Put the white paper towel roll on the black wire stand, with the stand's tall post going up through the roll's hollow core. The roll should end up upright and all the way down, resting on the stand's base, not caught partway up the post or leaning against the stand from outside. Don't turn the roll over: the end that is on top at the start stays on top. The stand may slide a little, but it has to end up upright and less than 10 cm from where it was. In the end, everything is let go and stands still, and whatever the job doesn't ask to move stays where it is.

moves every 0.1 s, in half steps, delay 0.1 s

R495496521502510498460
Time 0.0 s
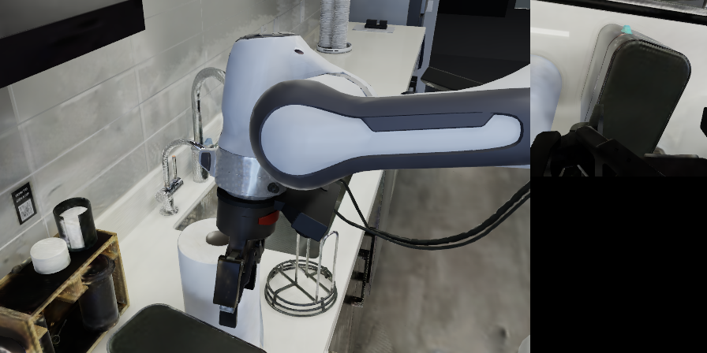C528 R491617374490598484479482404085e609551338

R491494545503520496460
R483488572505530495460
R477482596507534493460
R471480607507536491460
R469480608507536491460
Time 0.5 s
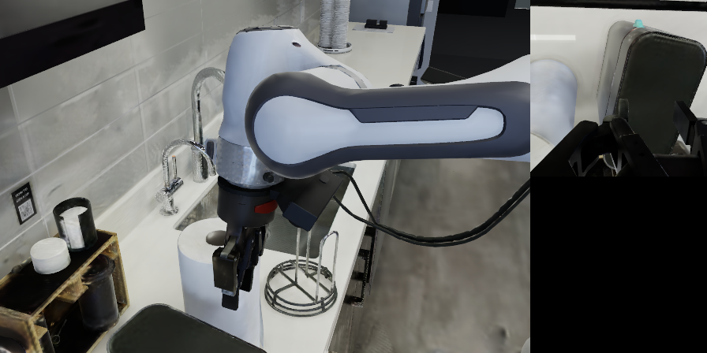C528 R490616384489599487465484408028e605550339

R467482608508536489473
R469482607508536489488
R471482607506536489500
R473484605506536489500
R477486606506538489500
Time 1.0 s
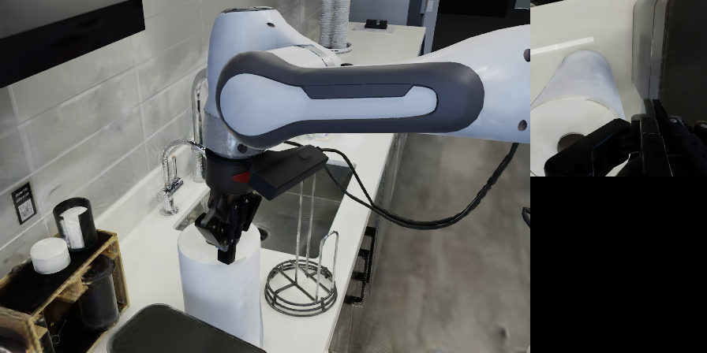C528 R485614402491599493445489417001e594548343

R478490602506538487500
R484492574506528489500
R486496567504526488500
R488498561504526488500
R493498560505526491500
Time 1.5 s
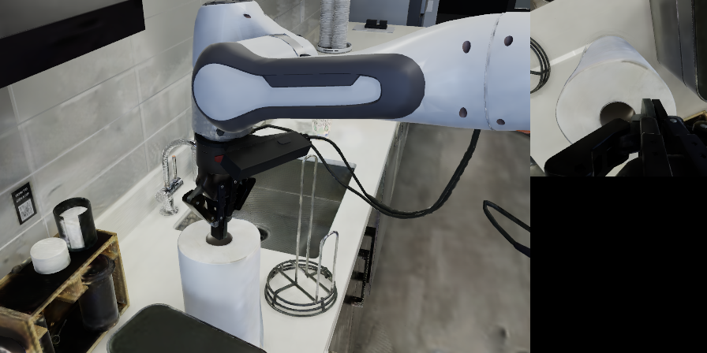C528 R481615416494600496430493429001e584549349

R496498552505522491500
R497500544505520493500
R496502536503520492500
R497502532503518492500
R497502530505516493500
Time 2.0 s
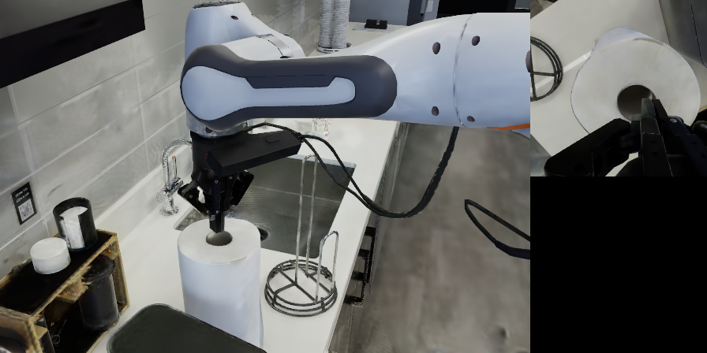C528 R480617422496600498422496438001e579549352

R499502530505514493500
R500502528505514495500
R499502530505514495500
R498500526505512497500
R499496522505508497500
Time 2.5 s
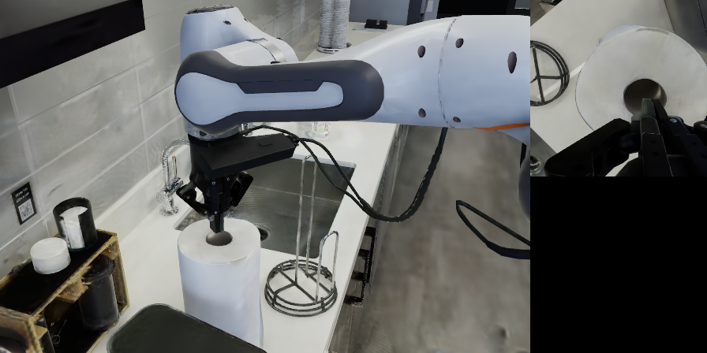C528 R480619425499600499418498443001e577550353

R497494518505506497500
R500492516504504499500
R500492516
R500492516
R498492514
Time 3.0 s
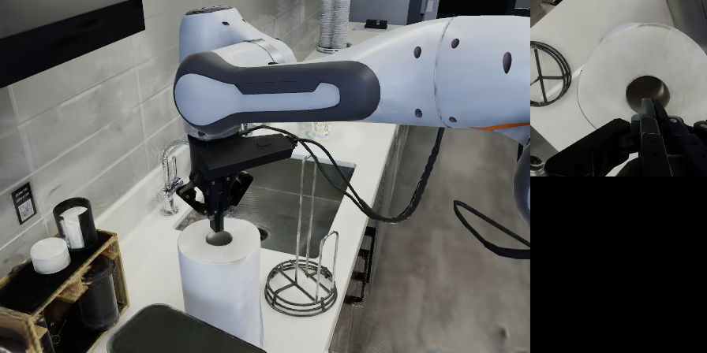C528 R480619426499600500417499445001e577550354

R499496508
R499498504
hold
hold
hold
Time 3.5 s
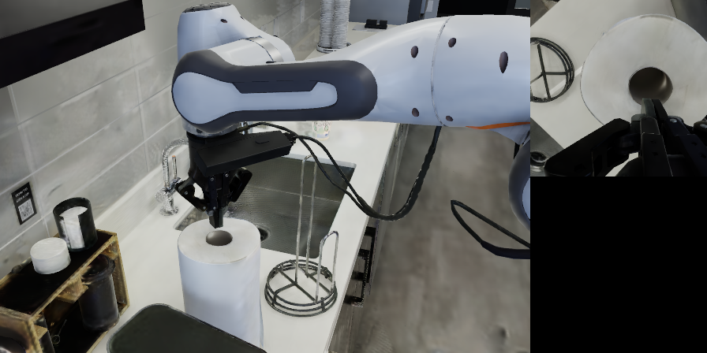C528 R479618428499600501416500445001e576550354

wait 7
R503502494
R504506488
R506506487
R506512485
R507518481
R507518481
R507520481
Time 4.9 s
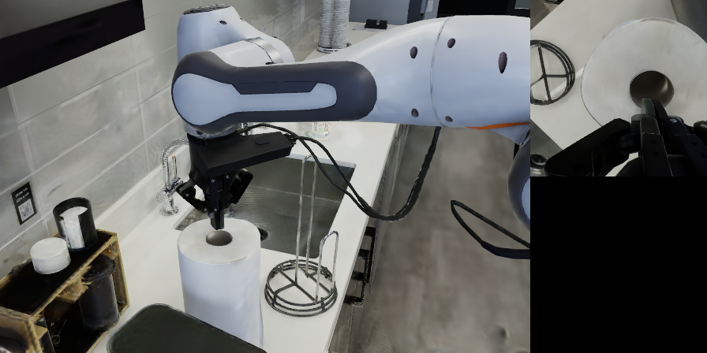C528 R480619427501600500416500445001e576550354

R504520485
R504520486
R502520488
R502522488
R500520488
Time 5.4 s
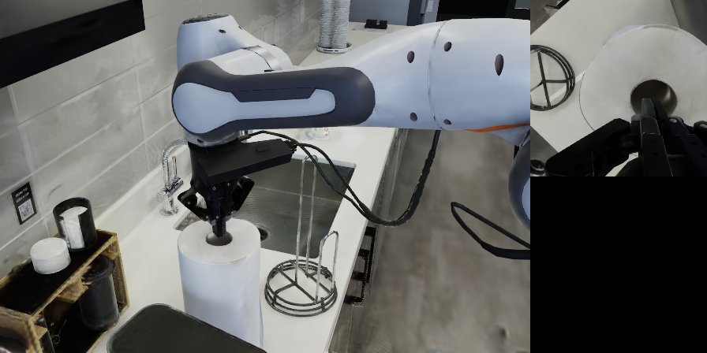C528 R481622426502600499416501445001e576550354

R500520488
R500522488
R502520488
R502520490
R502520490
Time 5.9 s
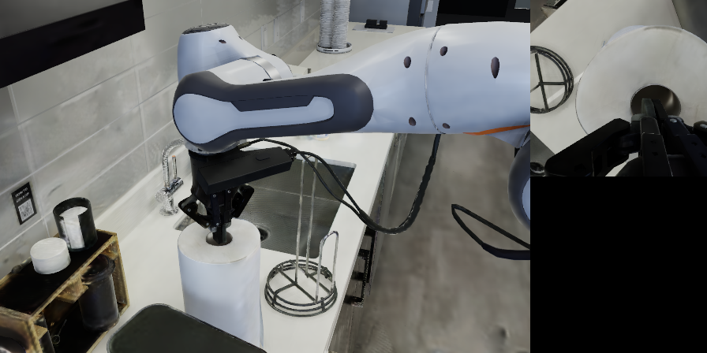C528 R481625426502600499416501445001e576550354

R502518490
R502520490
R500522490
R500520490
R500516490
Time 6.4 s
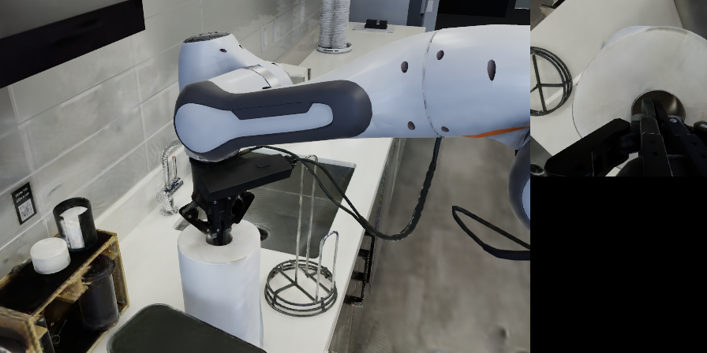C528 R481629426502600499416501445001e576550354

R500510490
R499506492503500505540
R499504492503500505540
R499504492503500505540
R502504490504500503531
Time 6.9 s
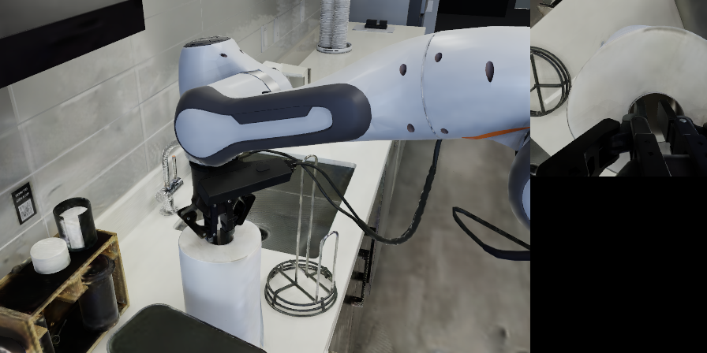C528 R480630426501600500416500445022e576550354

R505502491502500502523
R505502493500500500522
R503502494500500500521
R501502496500500500521
R500502498500500500520
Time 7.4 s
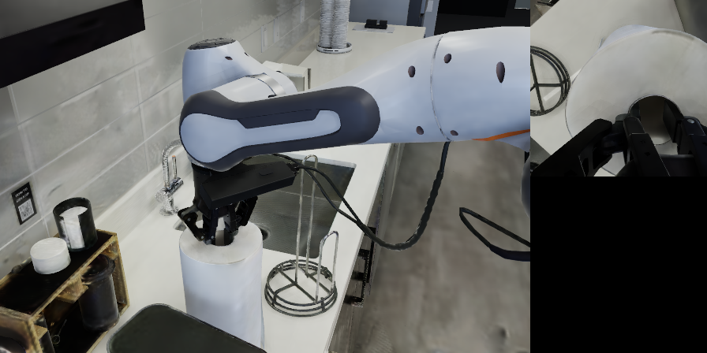C528 R481630425499600501416500445025e578549353

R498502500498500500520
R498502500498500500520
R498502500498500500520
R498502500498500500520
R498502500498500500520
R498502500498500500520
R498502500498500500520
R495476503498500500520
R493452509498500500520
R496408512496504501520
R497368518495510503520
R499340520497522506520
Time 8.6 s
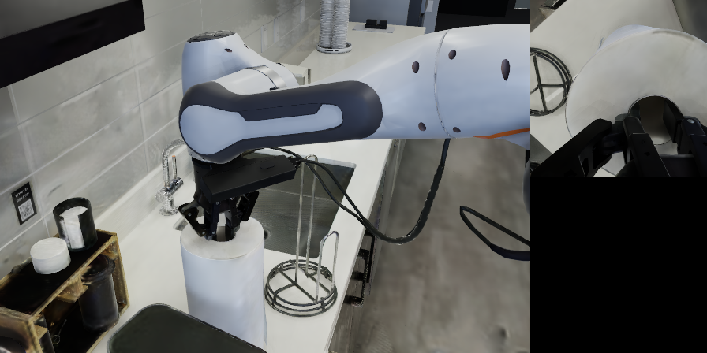C528 R482623425501600500415501447023e578549353

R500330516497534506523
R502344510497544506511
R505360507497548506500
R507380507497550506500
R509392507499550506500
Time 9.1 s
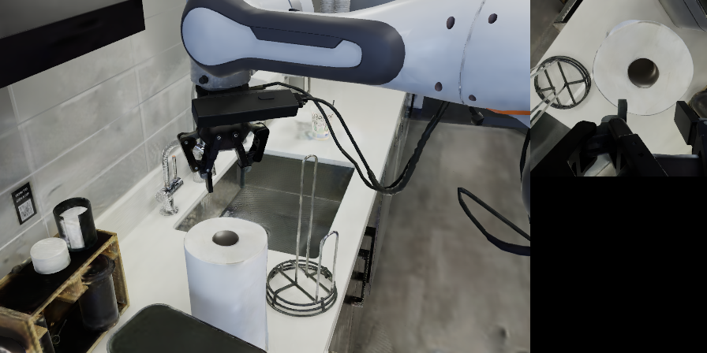C528 R485596426499600502404499471045e578549353

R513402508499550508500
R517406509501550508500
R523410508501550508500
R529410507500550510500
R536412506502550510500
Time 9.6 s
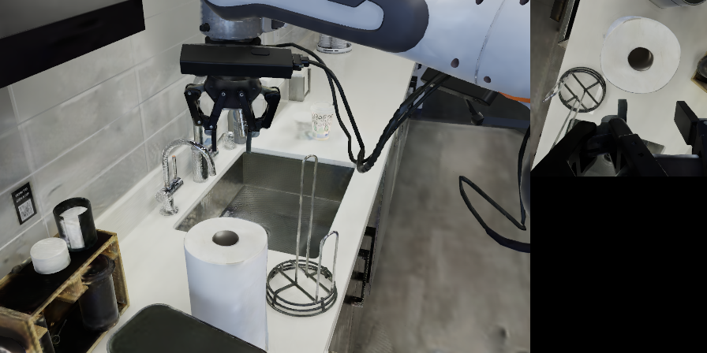C528 R488580427495600504400495504045e579549353

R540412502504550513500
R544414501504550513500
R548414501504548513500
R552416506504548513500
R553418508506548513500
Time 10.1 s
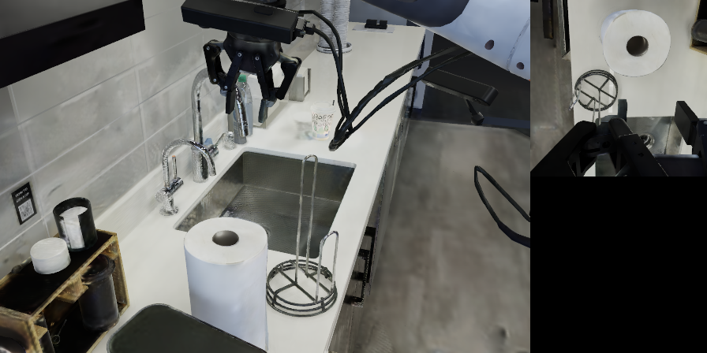C528 R495566427489599508408486536045e583549351

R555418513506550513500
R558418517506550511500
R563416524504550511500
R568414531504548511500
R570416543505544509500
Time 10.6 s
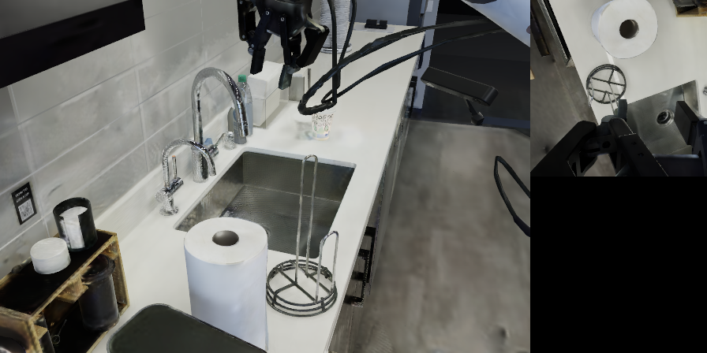C528 R504552429483598514425478563045e586548349

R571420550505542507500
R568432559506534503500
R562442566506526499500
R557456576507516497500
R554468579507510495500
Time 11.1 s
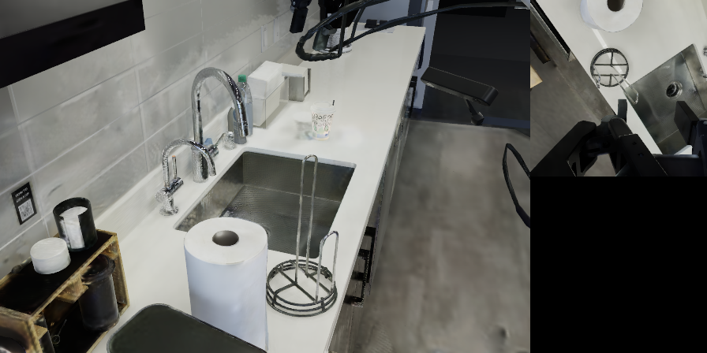C528 R518541437482596520441473576045e585549352

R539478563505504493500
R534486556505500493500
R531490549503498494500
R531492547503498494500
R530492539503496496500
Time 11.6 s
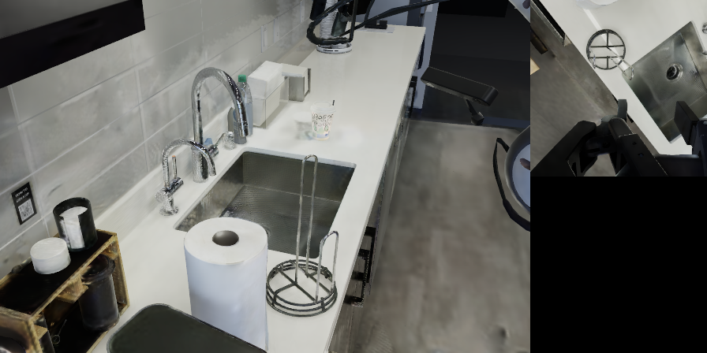C528 R525540447486596522444474578045e582550357

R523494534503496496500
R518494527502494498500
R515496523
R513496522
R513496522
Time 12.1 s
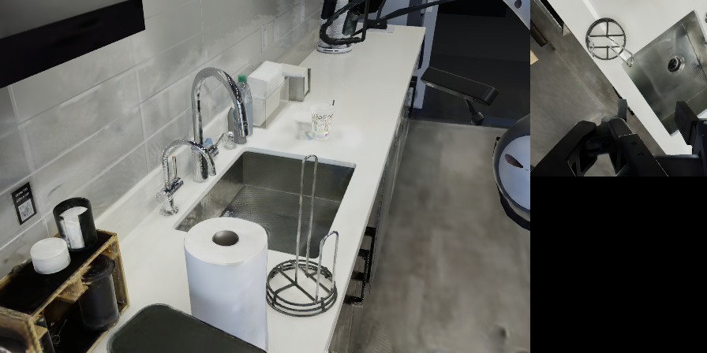C528 R529541451487597523443474578045e581550359

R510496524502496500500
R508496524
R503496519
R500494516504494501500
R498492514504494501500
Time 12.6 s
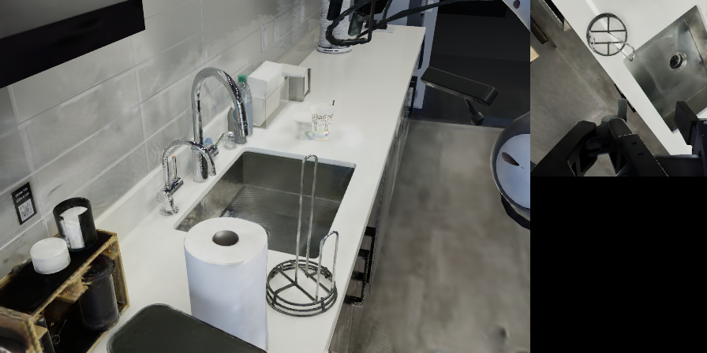C528 R531541453488597523444475579045e581550360

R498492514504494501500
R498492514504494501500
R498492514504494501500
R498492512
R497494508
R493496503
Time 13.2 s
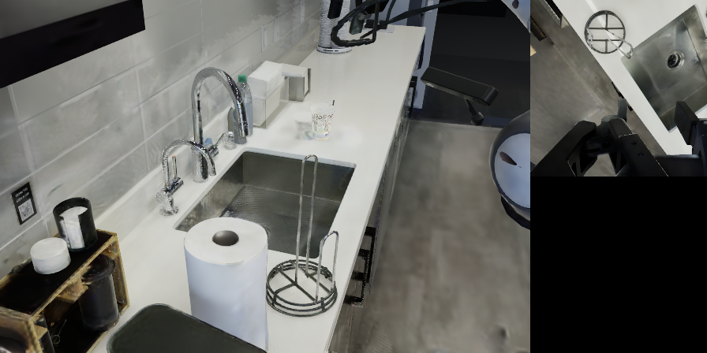C528 R532541455488596524442474577045e581550360

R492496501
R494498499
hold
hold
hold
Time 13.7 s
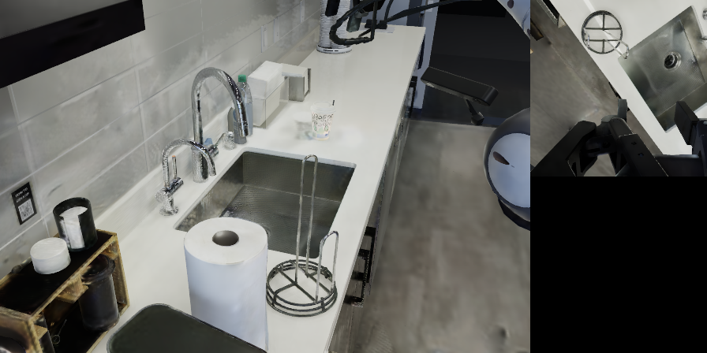C528 R530540455488596524441473577045e580551361

hold
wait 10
R491518491496500499460
R480534483496500499460
R466556474494500497460
R457570467494502497472
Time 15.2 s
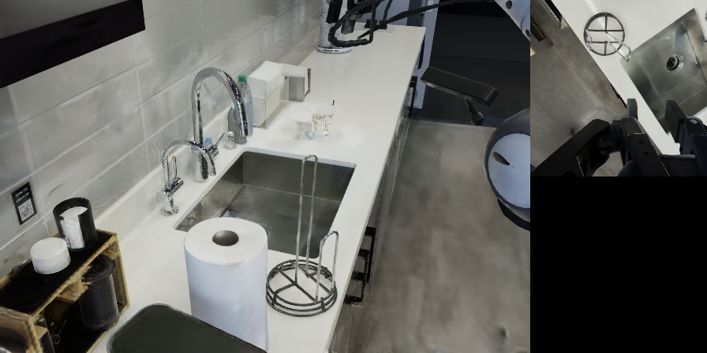C528 R528543454488597521440476577013e580550360

R455576463494504497488
R458578461497504495500
R462578460499504496500
R465578462501504494500
R467578463501504494500
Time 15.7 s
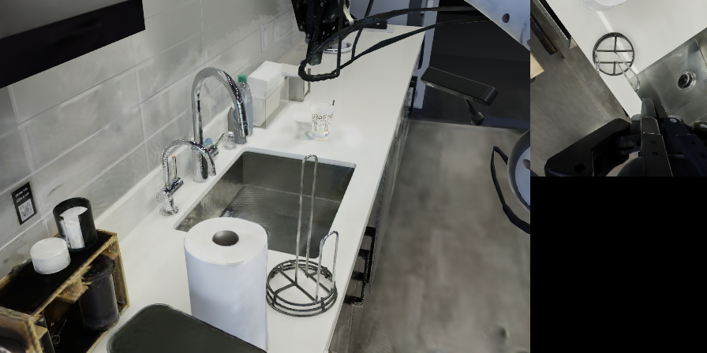C528 R518557448489598515440481578000e583549355

R467578463501504492500
R467578464501504492500
R467578466503504492500
R468578469503504492500
R468578469505504493500
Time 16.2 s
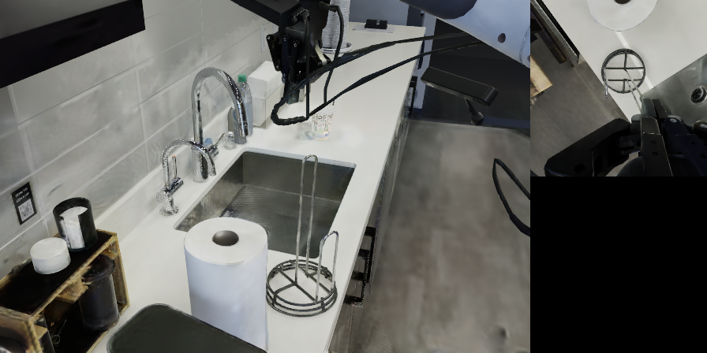C528 R509571442491599510440487579000e585549351

R468578469505504495500
R468576469505504495500
R470576469505504495500
R470576469503504494500
R468576469503502494500
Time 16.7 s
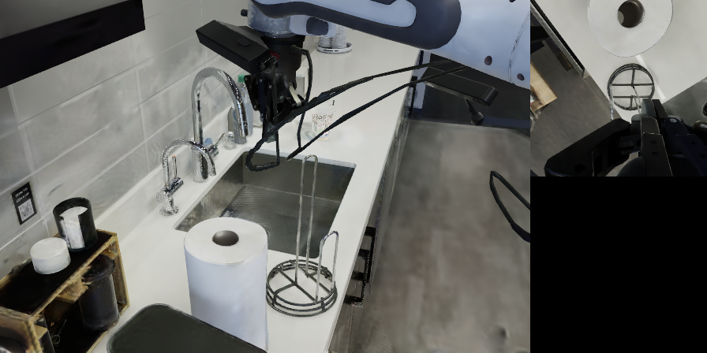C528 R500585436494600506440491580000e585549350

R466576470503502494500
R466576470503502494500
R464578472
R462580474503502496500
R461580476501502496500
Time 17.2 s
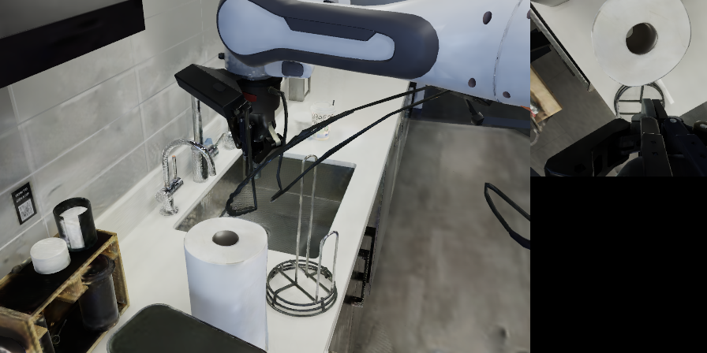C528 R494599430497600504440495580000e584549349

R472558485
R472554487500504498500
R473548490
R472546487500502498500
R474540488
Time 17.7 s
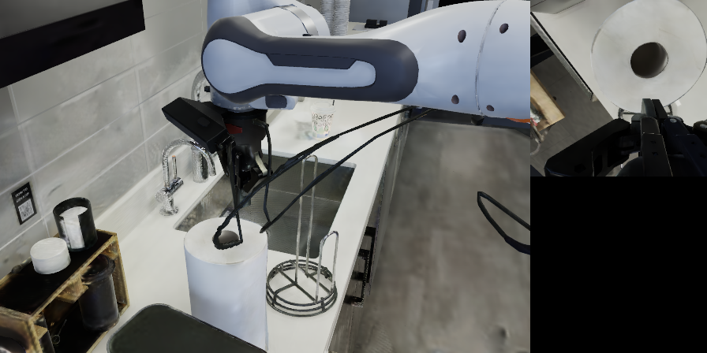C528 R491609428499600502440498580000e583549350

R473534490
R475530492
R479528493502504500500
R481526491
R481524491500502502500
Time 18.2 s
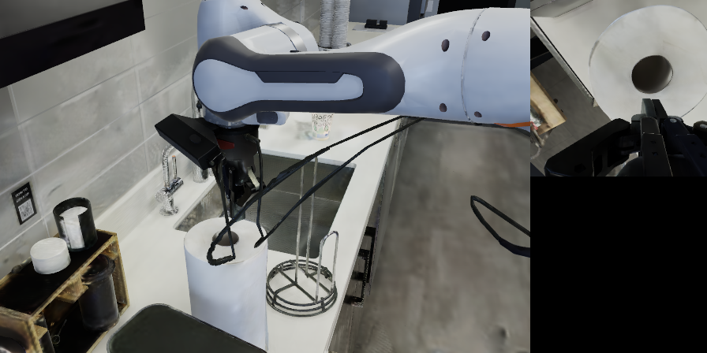C528 R489615426501600500440500580000e581549351

R479524493
R479524493
R483518495
R485514496
R485508496
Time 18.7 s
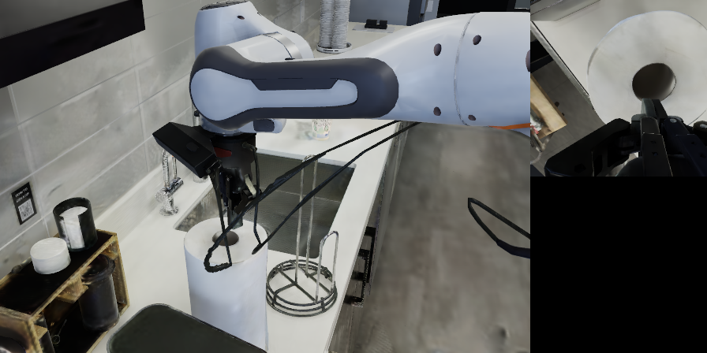C528 R488617426501600499440501580000e580549351

R485506496
R485506496
R486506496
R488506496
R494504497
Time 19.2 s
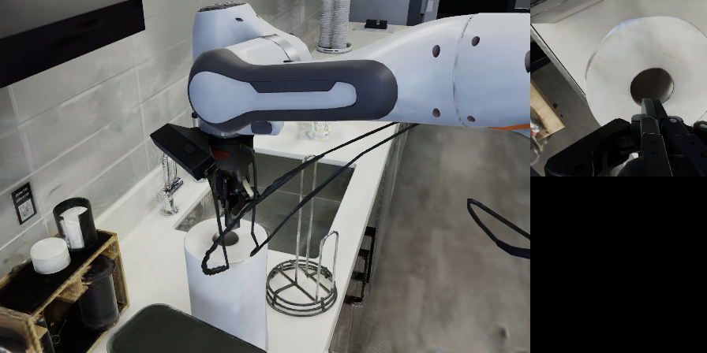C528 R486618425500600500440500580000e580549351

hold
R504500503
R503500505
R503500505
hold
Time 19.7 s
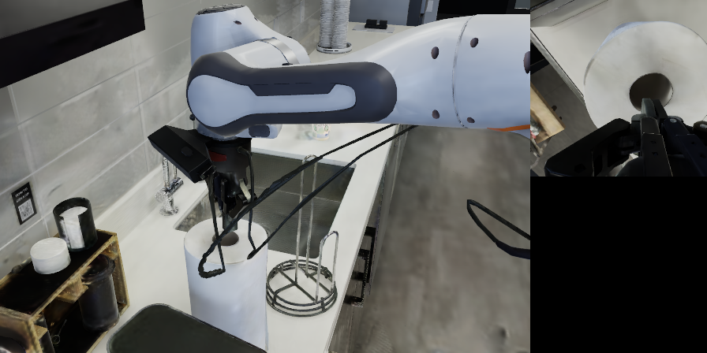C528 R485618425500600500441500581000e580549351

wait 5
R498504500
R494506499
R492508499
R490512498
R492516499
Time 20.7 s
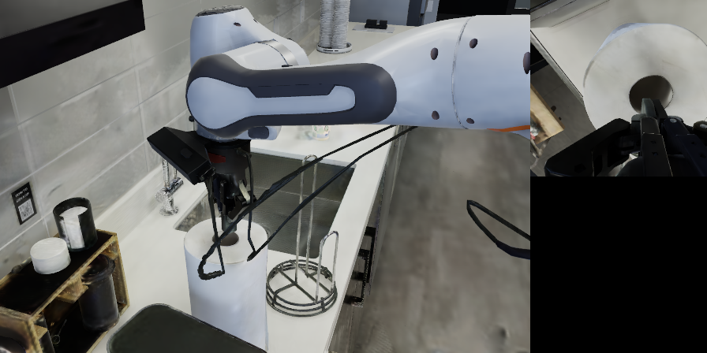C528 R485619424500600500440500580000e580549351

R492516501
R494518501
R494520501
R496518501
R496518501
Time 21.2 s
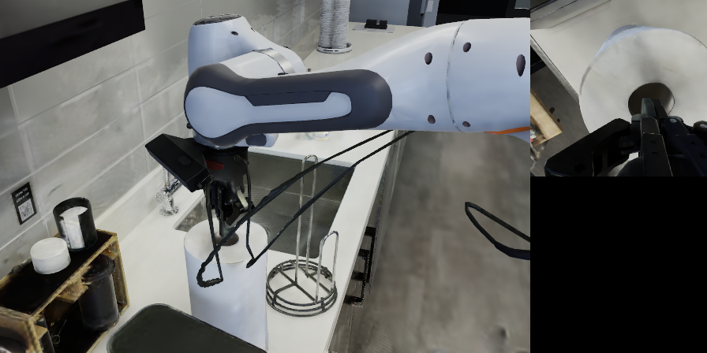C528 R484622424500600500440500580000e579549351

R498518502
R498516502
R498518500
R498520500
R498518502
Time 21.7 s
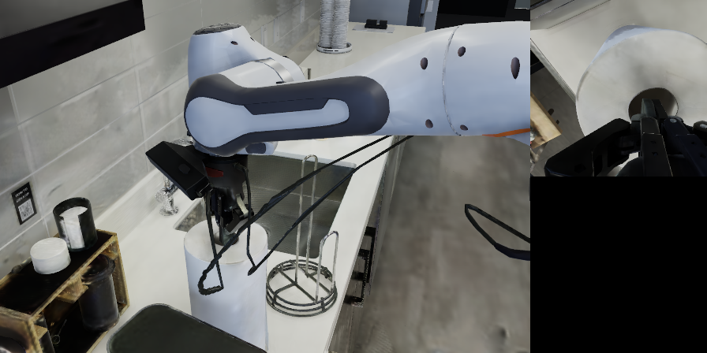C528 R484625424500600500440500580000e579549351

R498518502
R498518502
R498516502
R498518502
R498520502
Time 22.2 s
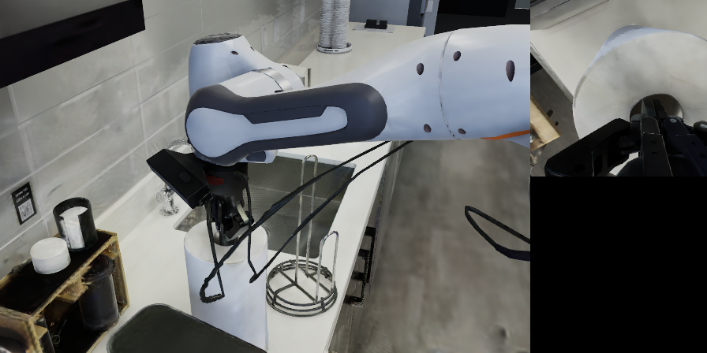C528 R484629424500600500440500580000e579549352

R498518502
R498512502
R498506502
R498502502500502498540
R498502502500502498540
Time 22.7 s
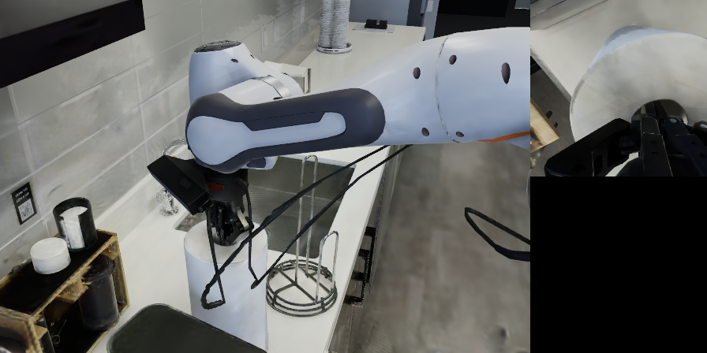C528 R484631424500600500440500580001e579549352

R498502502500502498540
R498500502500500498531
R498500502500500498521
R500500502500500498520
R500500502500500498520
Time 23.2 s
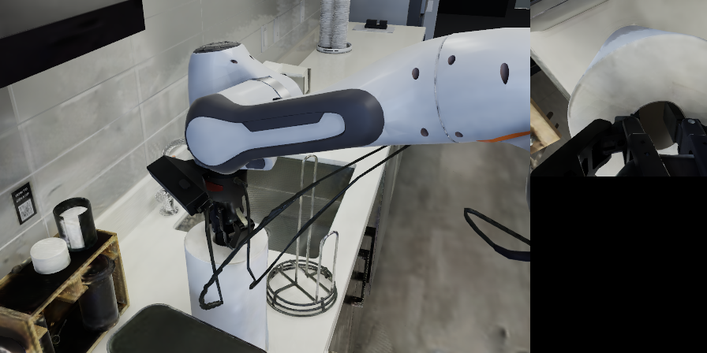C528 R483631424500600500441500581025e579549352

R499500504500500498520
R499498504500500498520
R501498504500500498520
R502498502500500498520
R502500502500500498520
R504500503500500500520
R504500503500500500520
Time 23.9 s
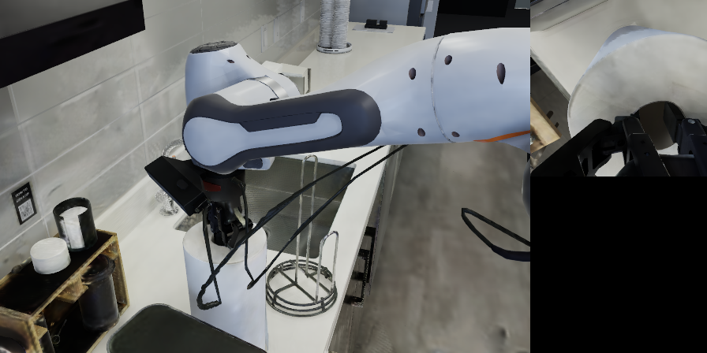C528 R483631424501600500441500580025e578549352

R504500503500500500520
R504500503500500500520
R504500501500500500520
R502488500500500500520
R502476500500500500520
R502462500500500500520
R498450498500500500520
R497458495500500502520
R497468495500500502520
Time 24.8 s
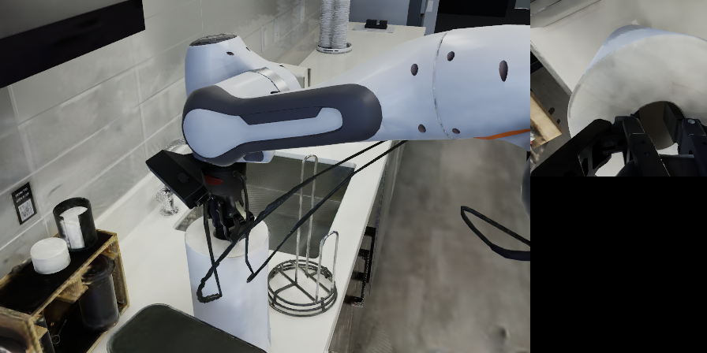C528 R484627425502600501441501581025e578549352

R497480493500500502520
R499486494500500502520
R499488494500500502520
R499488494500500502520
R499488494500500502520
R499490492500500502520
R499492492500500502520
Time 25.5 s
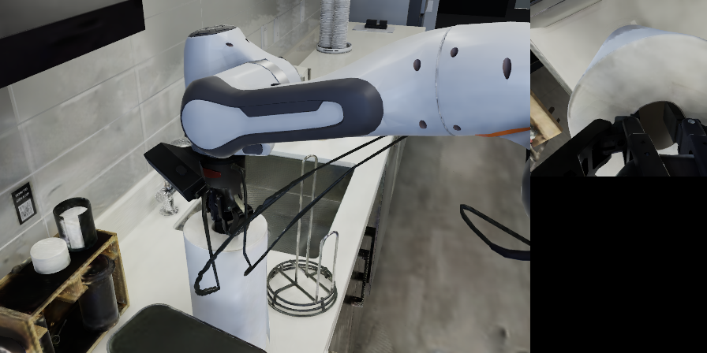C528 R483625425501600501441500581025e578549352

R501496494498500502520
R503496494498500502520
R503498494498500502520
R503498496500500502520
R501500496500500502520
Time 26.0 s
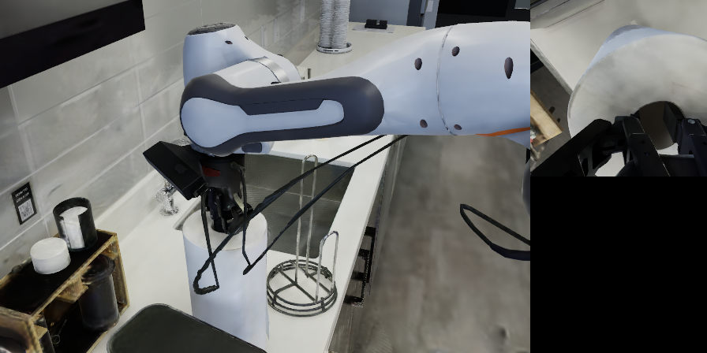C528 R483624425501600501441500581025e578549352

R501500496498500502520
R501502496498500500520
R501504496498500500520
R501504496498500502520
R498504498500500502520
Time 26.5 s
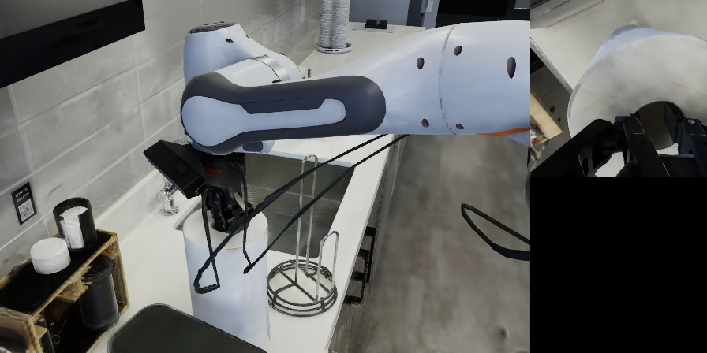C528 R484624424501600500441500581025e578549352

R498504498500500502520
R500502500500500502520
R498500500500500502520
R498500502500500502520
R500500502500500500520
R500500502502498500520
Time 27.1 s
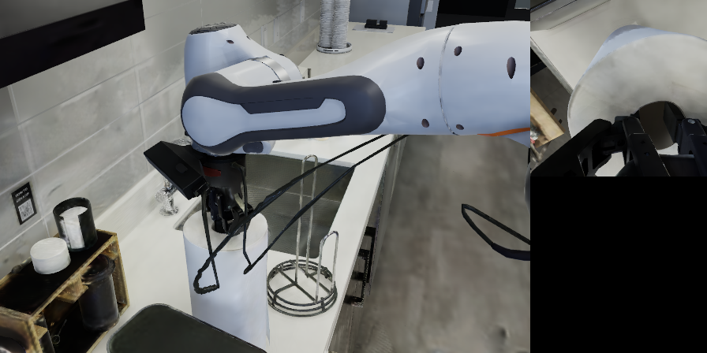C528 R484625424501600500441501581025e579549352

R500500502502498500520
R498500502502498500520
R497476504502498502520
R497452504502498502520
R501412504502498502520
R506378503501498504520
R509354505500498502520
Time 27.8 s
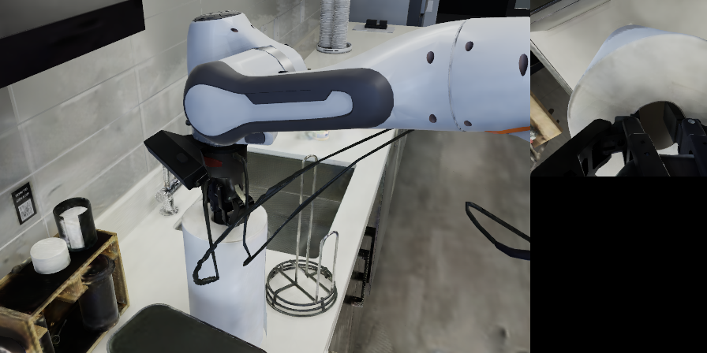C528 R484618424499600502441498581025e580549351

R509342507500498500520
R513344510498498500520
R512350514500498500520
R520358515502498502520
R527362518504500503520
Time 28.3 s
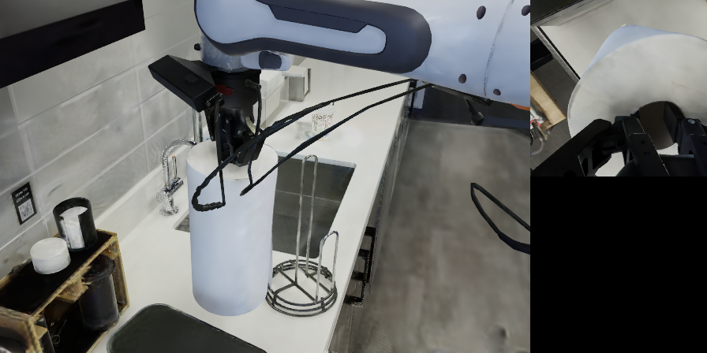C528 R488586424495600504441494581025e582549350

R540370518505500505520
R550372518509500507520
R562376520513498510520
R572376521515498510520
R580382531515500508520
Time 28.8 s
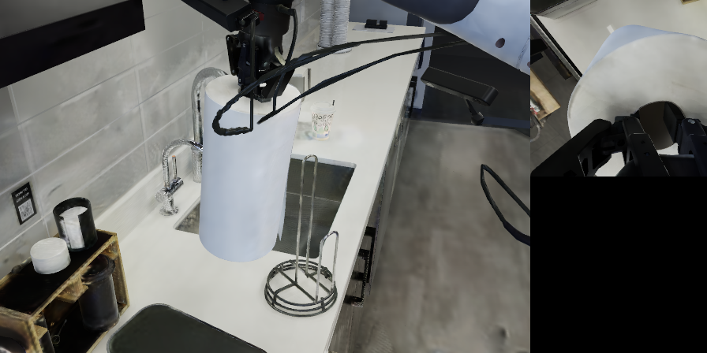C528 R498561427487599511442484580025e584549350

R585388540515500506520
R577408553512502502520
R567426561510502498520
R556446568509502495520
R547458576507502493520
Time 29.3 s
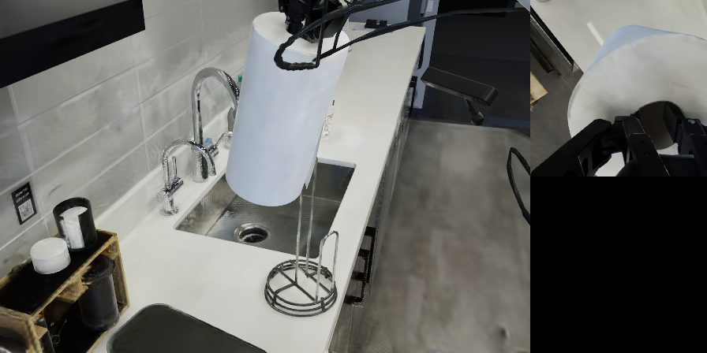C528 R515543433481596518444474578025e587548350

R544474584505502491520
R539484587504502488520
R524492568502502490520
R517498561501500492520
R514502555501500494520
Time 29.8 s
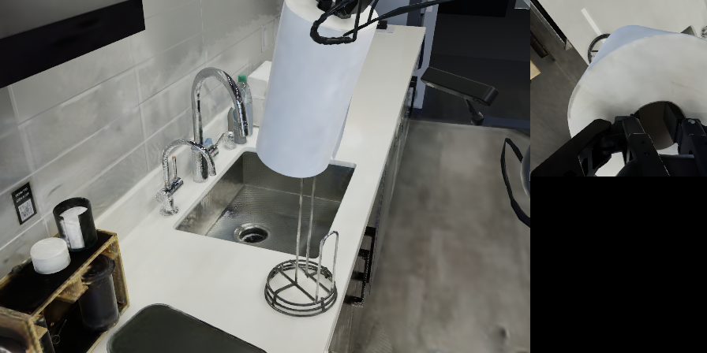C528 R524539444484596522443473578025e584549355

R514504551501500494520
R514506543501500494520
R508508538499500496520
R505508533499500496520
R501508533499500496520
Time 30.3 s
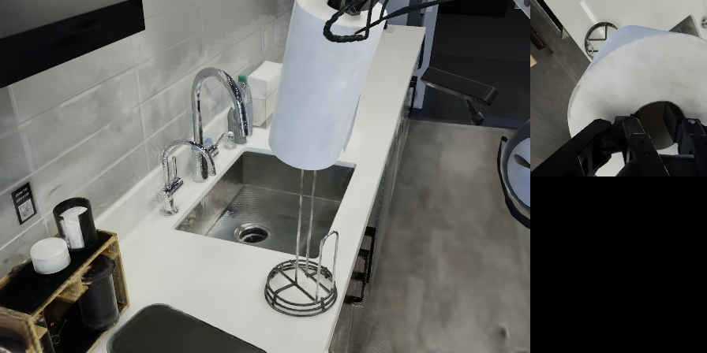C528 R529539450485596523443473578025e582550358

R501510531499500496520
R499510530499500496520
R499510530501500496520
R498508528501500496520
R494506525501500496520
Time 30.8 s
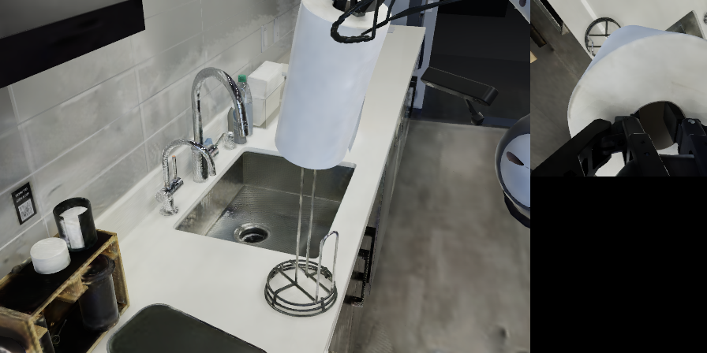C528 R531540453486596522443474578025e582550359

R492506523500500498520
R491506521500500498520
R489504520500500498520
R489504520500500498520
R487504520500500498520
R489504519500500498520
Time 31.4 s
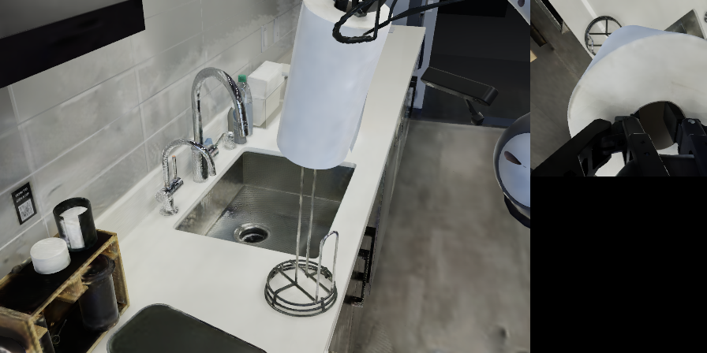C528 R531541454486596522443474578025e581550360

R492502513500500498520
R497500508500500498520
R500498500500500500520
R503498494500500500520
R505498491498500500520
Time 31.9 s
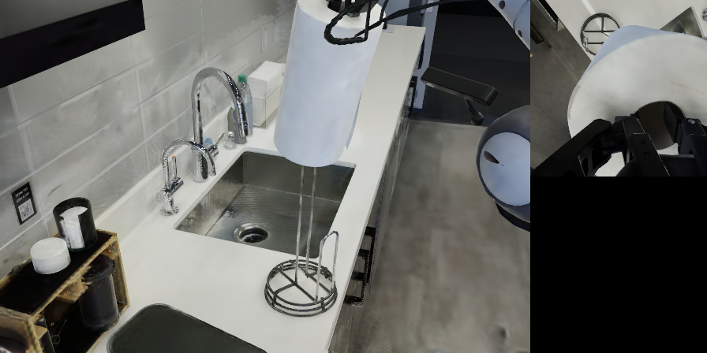C528 R529541457487596523443473578025e579551362

R505500491498500500520
R503502492498500500520
R501502496500500500520
R501502496500500500520
R500502498500500500520
R500502498500500500520
R500502498500500500520
R500502498500500500520
R500502498500500500520
R500502498500500500520
R500502498500500500520
R500502498500500500520
R500500498500500500520
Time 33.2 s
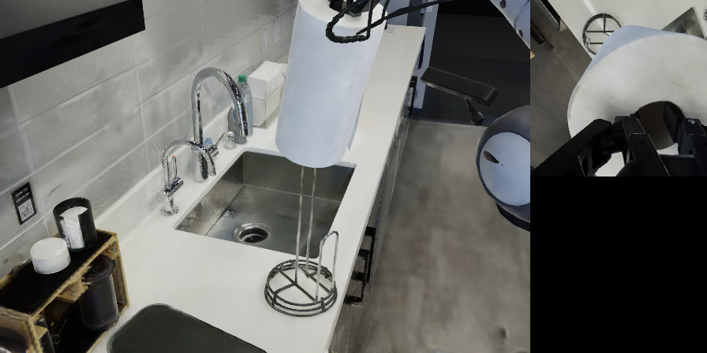C528 R530541456487597522443474578026e579551362

R500500498500500500520
R500498498500500500520
R498500498500500500520
R498500500500500500520
R498500500500500500520
R498500500500500500520
R498514502500500500520
R497530504498500500520
R496540510498500498520
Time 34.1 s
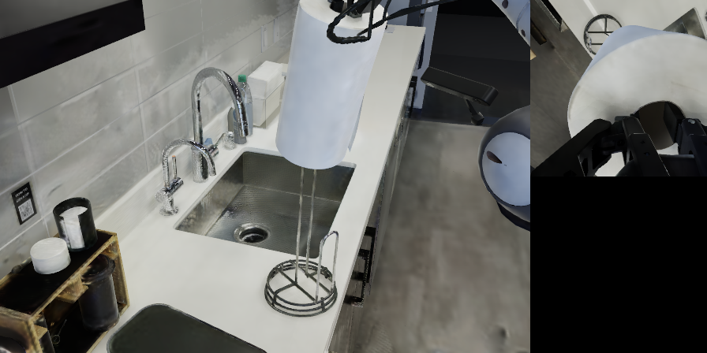C528 R530543456487597522442475578026e580551361

R496546512496500497520
R496546514499502496520
R498544514499502496520
R498548516499502496520
R500550516499504496519
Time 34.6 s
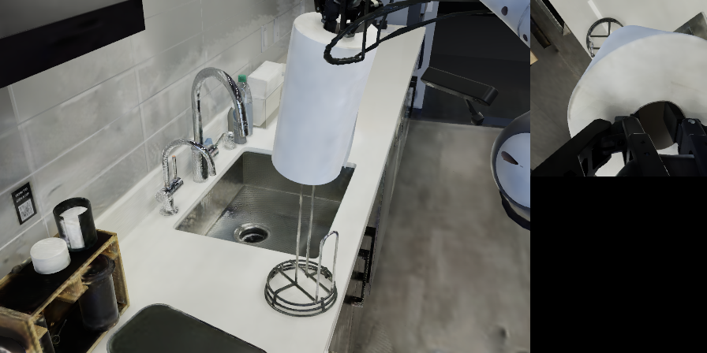C528 R528551458487598518441478578026e581550359

R497558518497504493519
R495564521495504493519
R492572525493504493519
R489578529493504491519
R489584531493504491519
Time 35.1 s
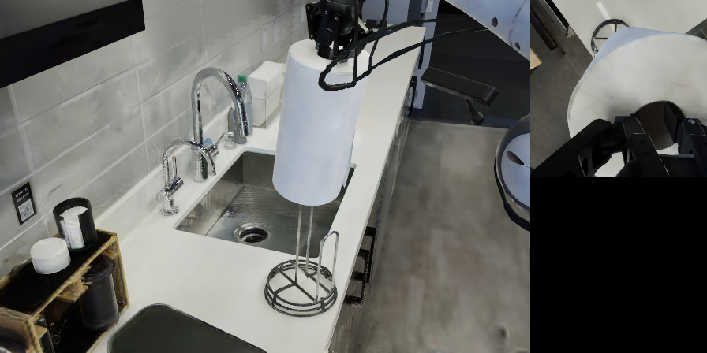C528 R526564460490599513441484579026e582550359

R489588531493504491519
R490590527493504491519
R492590525495504493519
R494588523495504493519
R494586523495504493519
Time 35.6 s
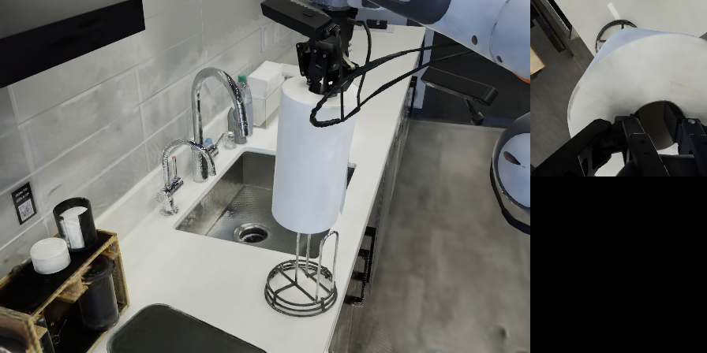C528 R524582464493599507440490580026e581550359

R494584523495504493519
R494584525495502493519
R494584523495502493519
R494582523495502493519
R496574524495502493519
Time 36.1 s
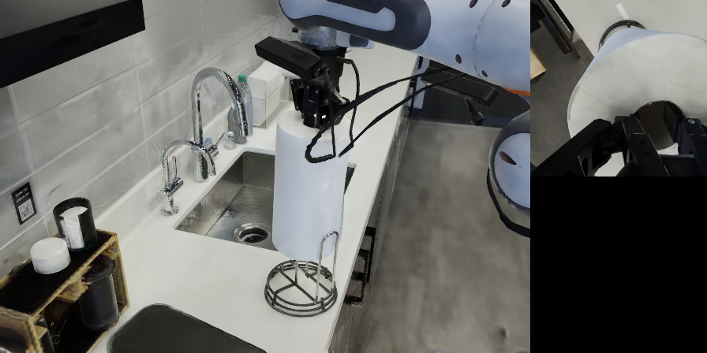C528 R522598466496600503440495580026e581550360

R497570520497502495519
R499562518499502496519
R500560516498502498519
R500554516500502498519
R500548516500502498519
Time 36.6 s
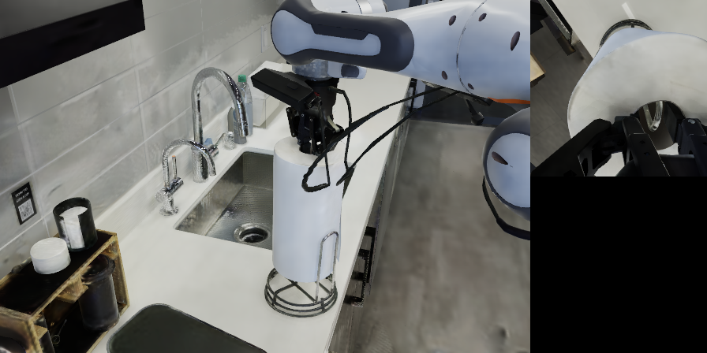C528 R522611467497600501440498580026e580551361

R501532516500502498519
R501526516502502498519
R501522516502502498519
R501520516502502498519
R502514514502502498519
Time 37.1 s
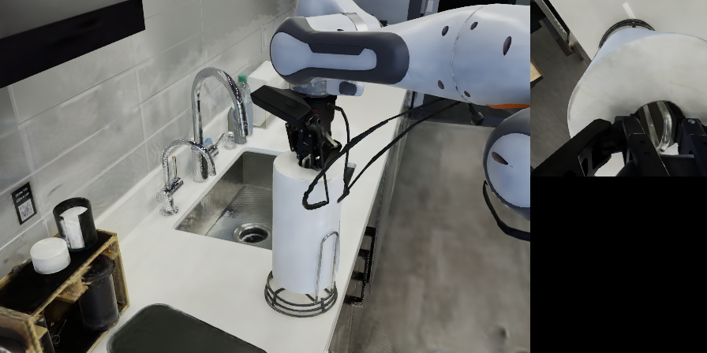C528 R521618467498600501440498580026e580551361

R502512514502502498519
R502512514502502498519
R501512516502502498519
R501512516502502498519
R501508516502502498519
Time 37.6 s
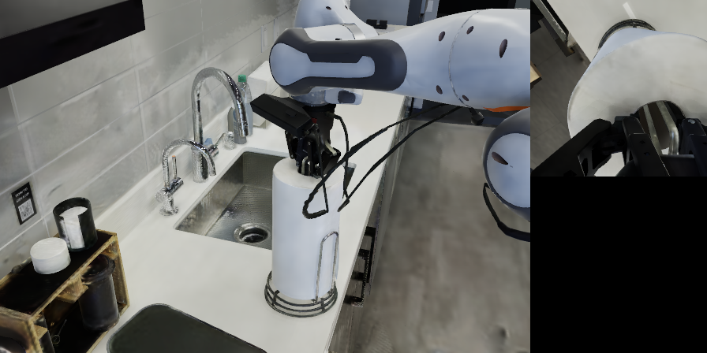C528 R521621467498600501440498580026e580551361

R501504516502502498519
R501504516502502498519
R501504516502502498519
R503504517502502498519
R503504517502502498519
R501504516502502498519
R502504514502502498519
R502504514500502498519
R500504512500502498519
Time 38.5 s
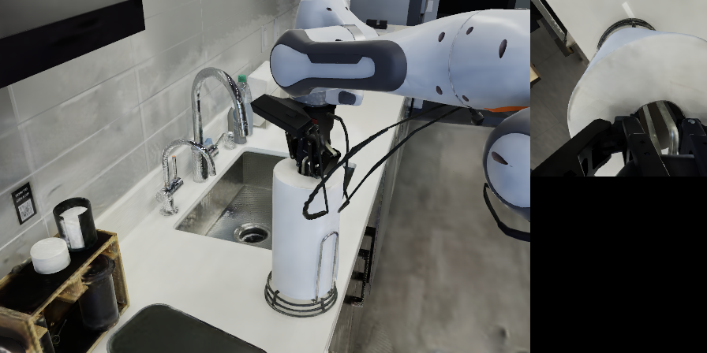C528 R521621468497600501440498580026e580551361

R500498512500502498489
R498494512500502498489
R496470515500500498489
R495446517
R496414512
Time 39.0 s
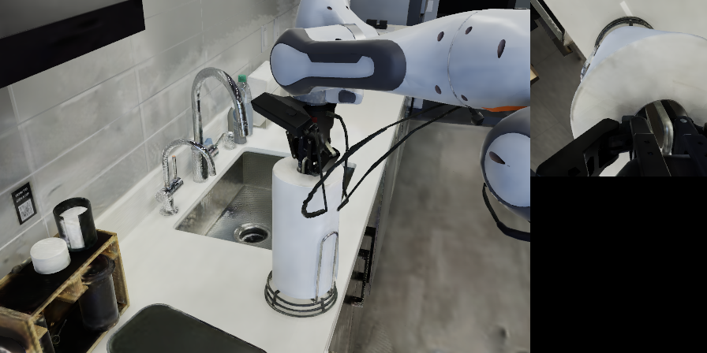C528 R521620470497600503441496581015e579551362

R500392502
R501378496496500497540
R501378492496500497540
R502392490496500497540
R502408486494498497540
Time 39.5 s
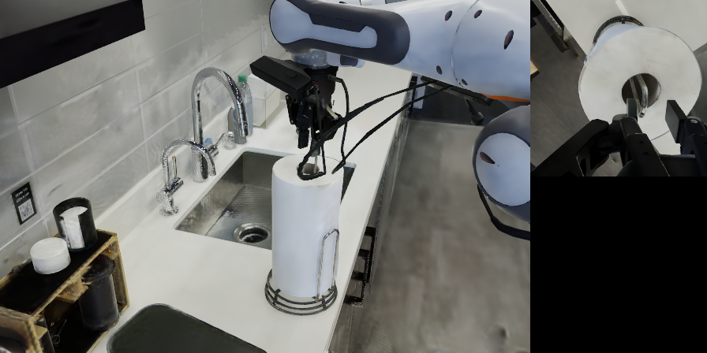C528 R521600471497600505441494581041e578552363

R502426486492498497540
R502438488492498497531
R500458488492498497519
R500474488492498499507
R500486488492498499500
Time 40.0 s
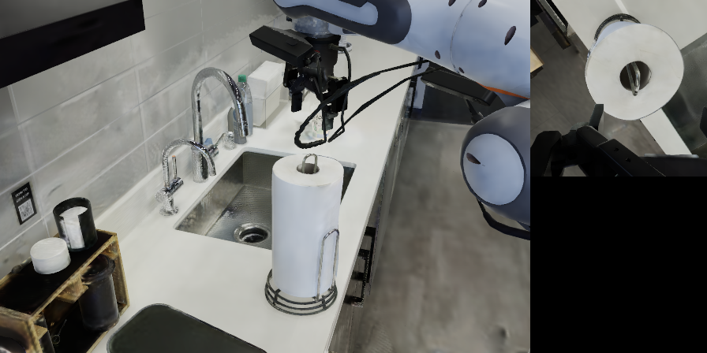C528 R521590471498600505442494581084e576552365

R502492484492498499500
R503492482492498501500
R503490482492498501500
R500490484492498501500
R500492490494498501500
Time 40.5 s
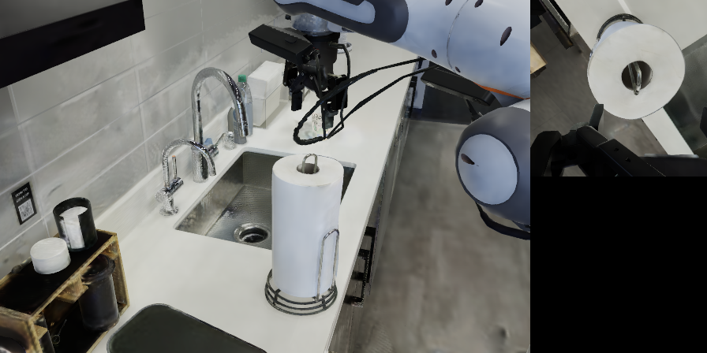C528 R522590470499600503442497581084e575553366

R499498496
hold
R502504502
hold
hold
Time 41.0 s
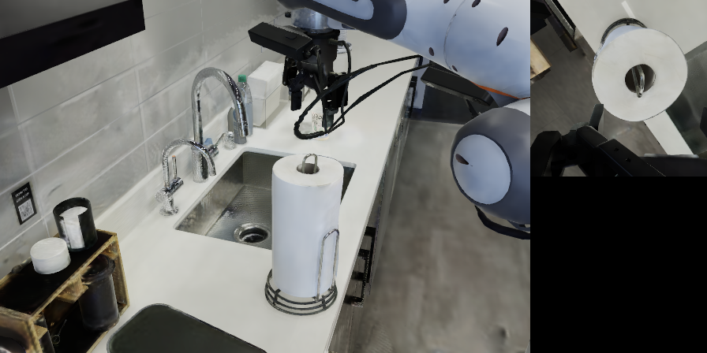C528 R521590469499600501441498581084e574553367

hold
hold
hold
hold
hold
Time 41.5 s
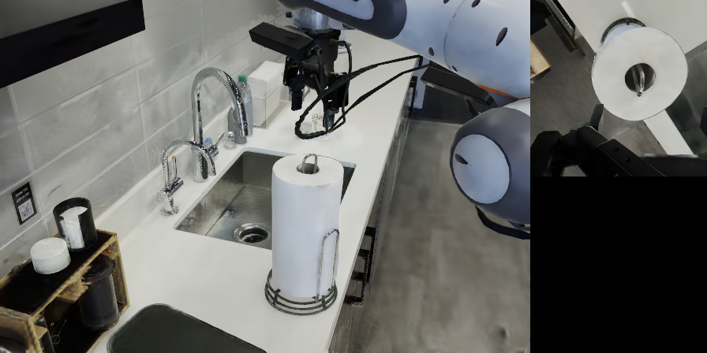C528 R522589470498600501441498581084e574553367

hold
hold
hold
hold
hold
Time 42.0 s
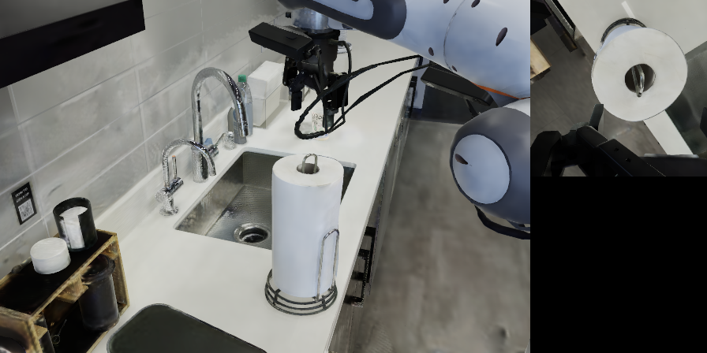C528 R521589469498600501441498581084e574553367

hold
hold
hold
hold
hold
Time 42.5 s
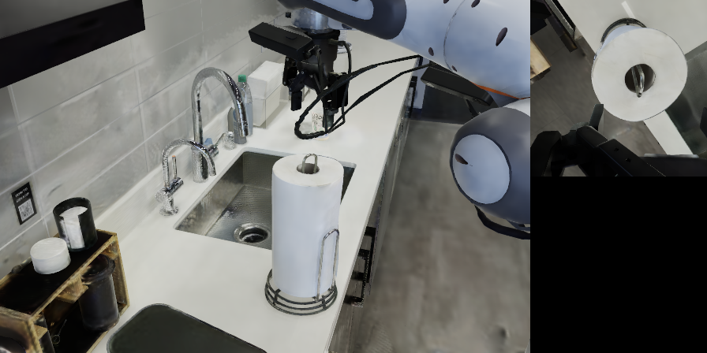C528 R521589469498600501441498581084e574553367

done
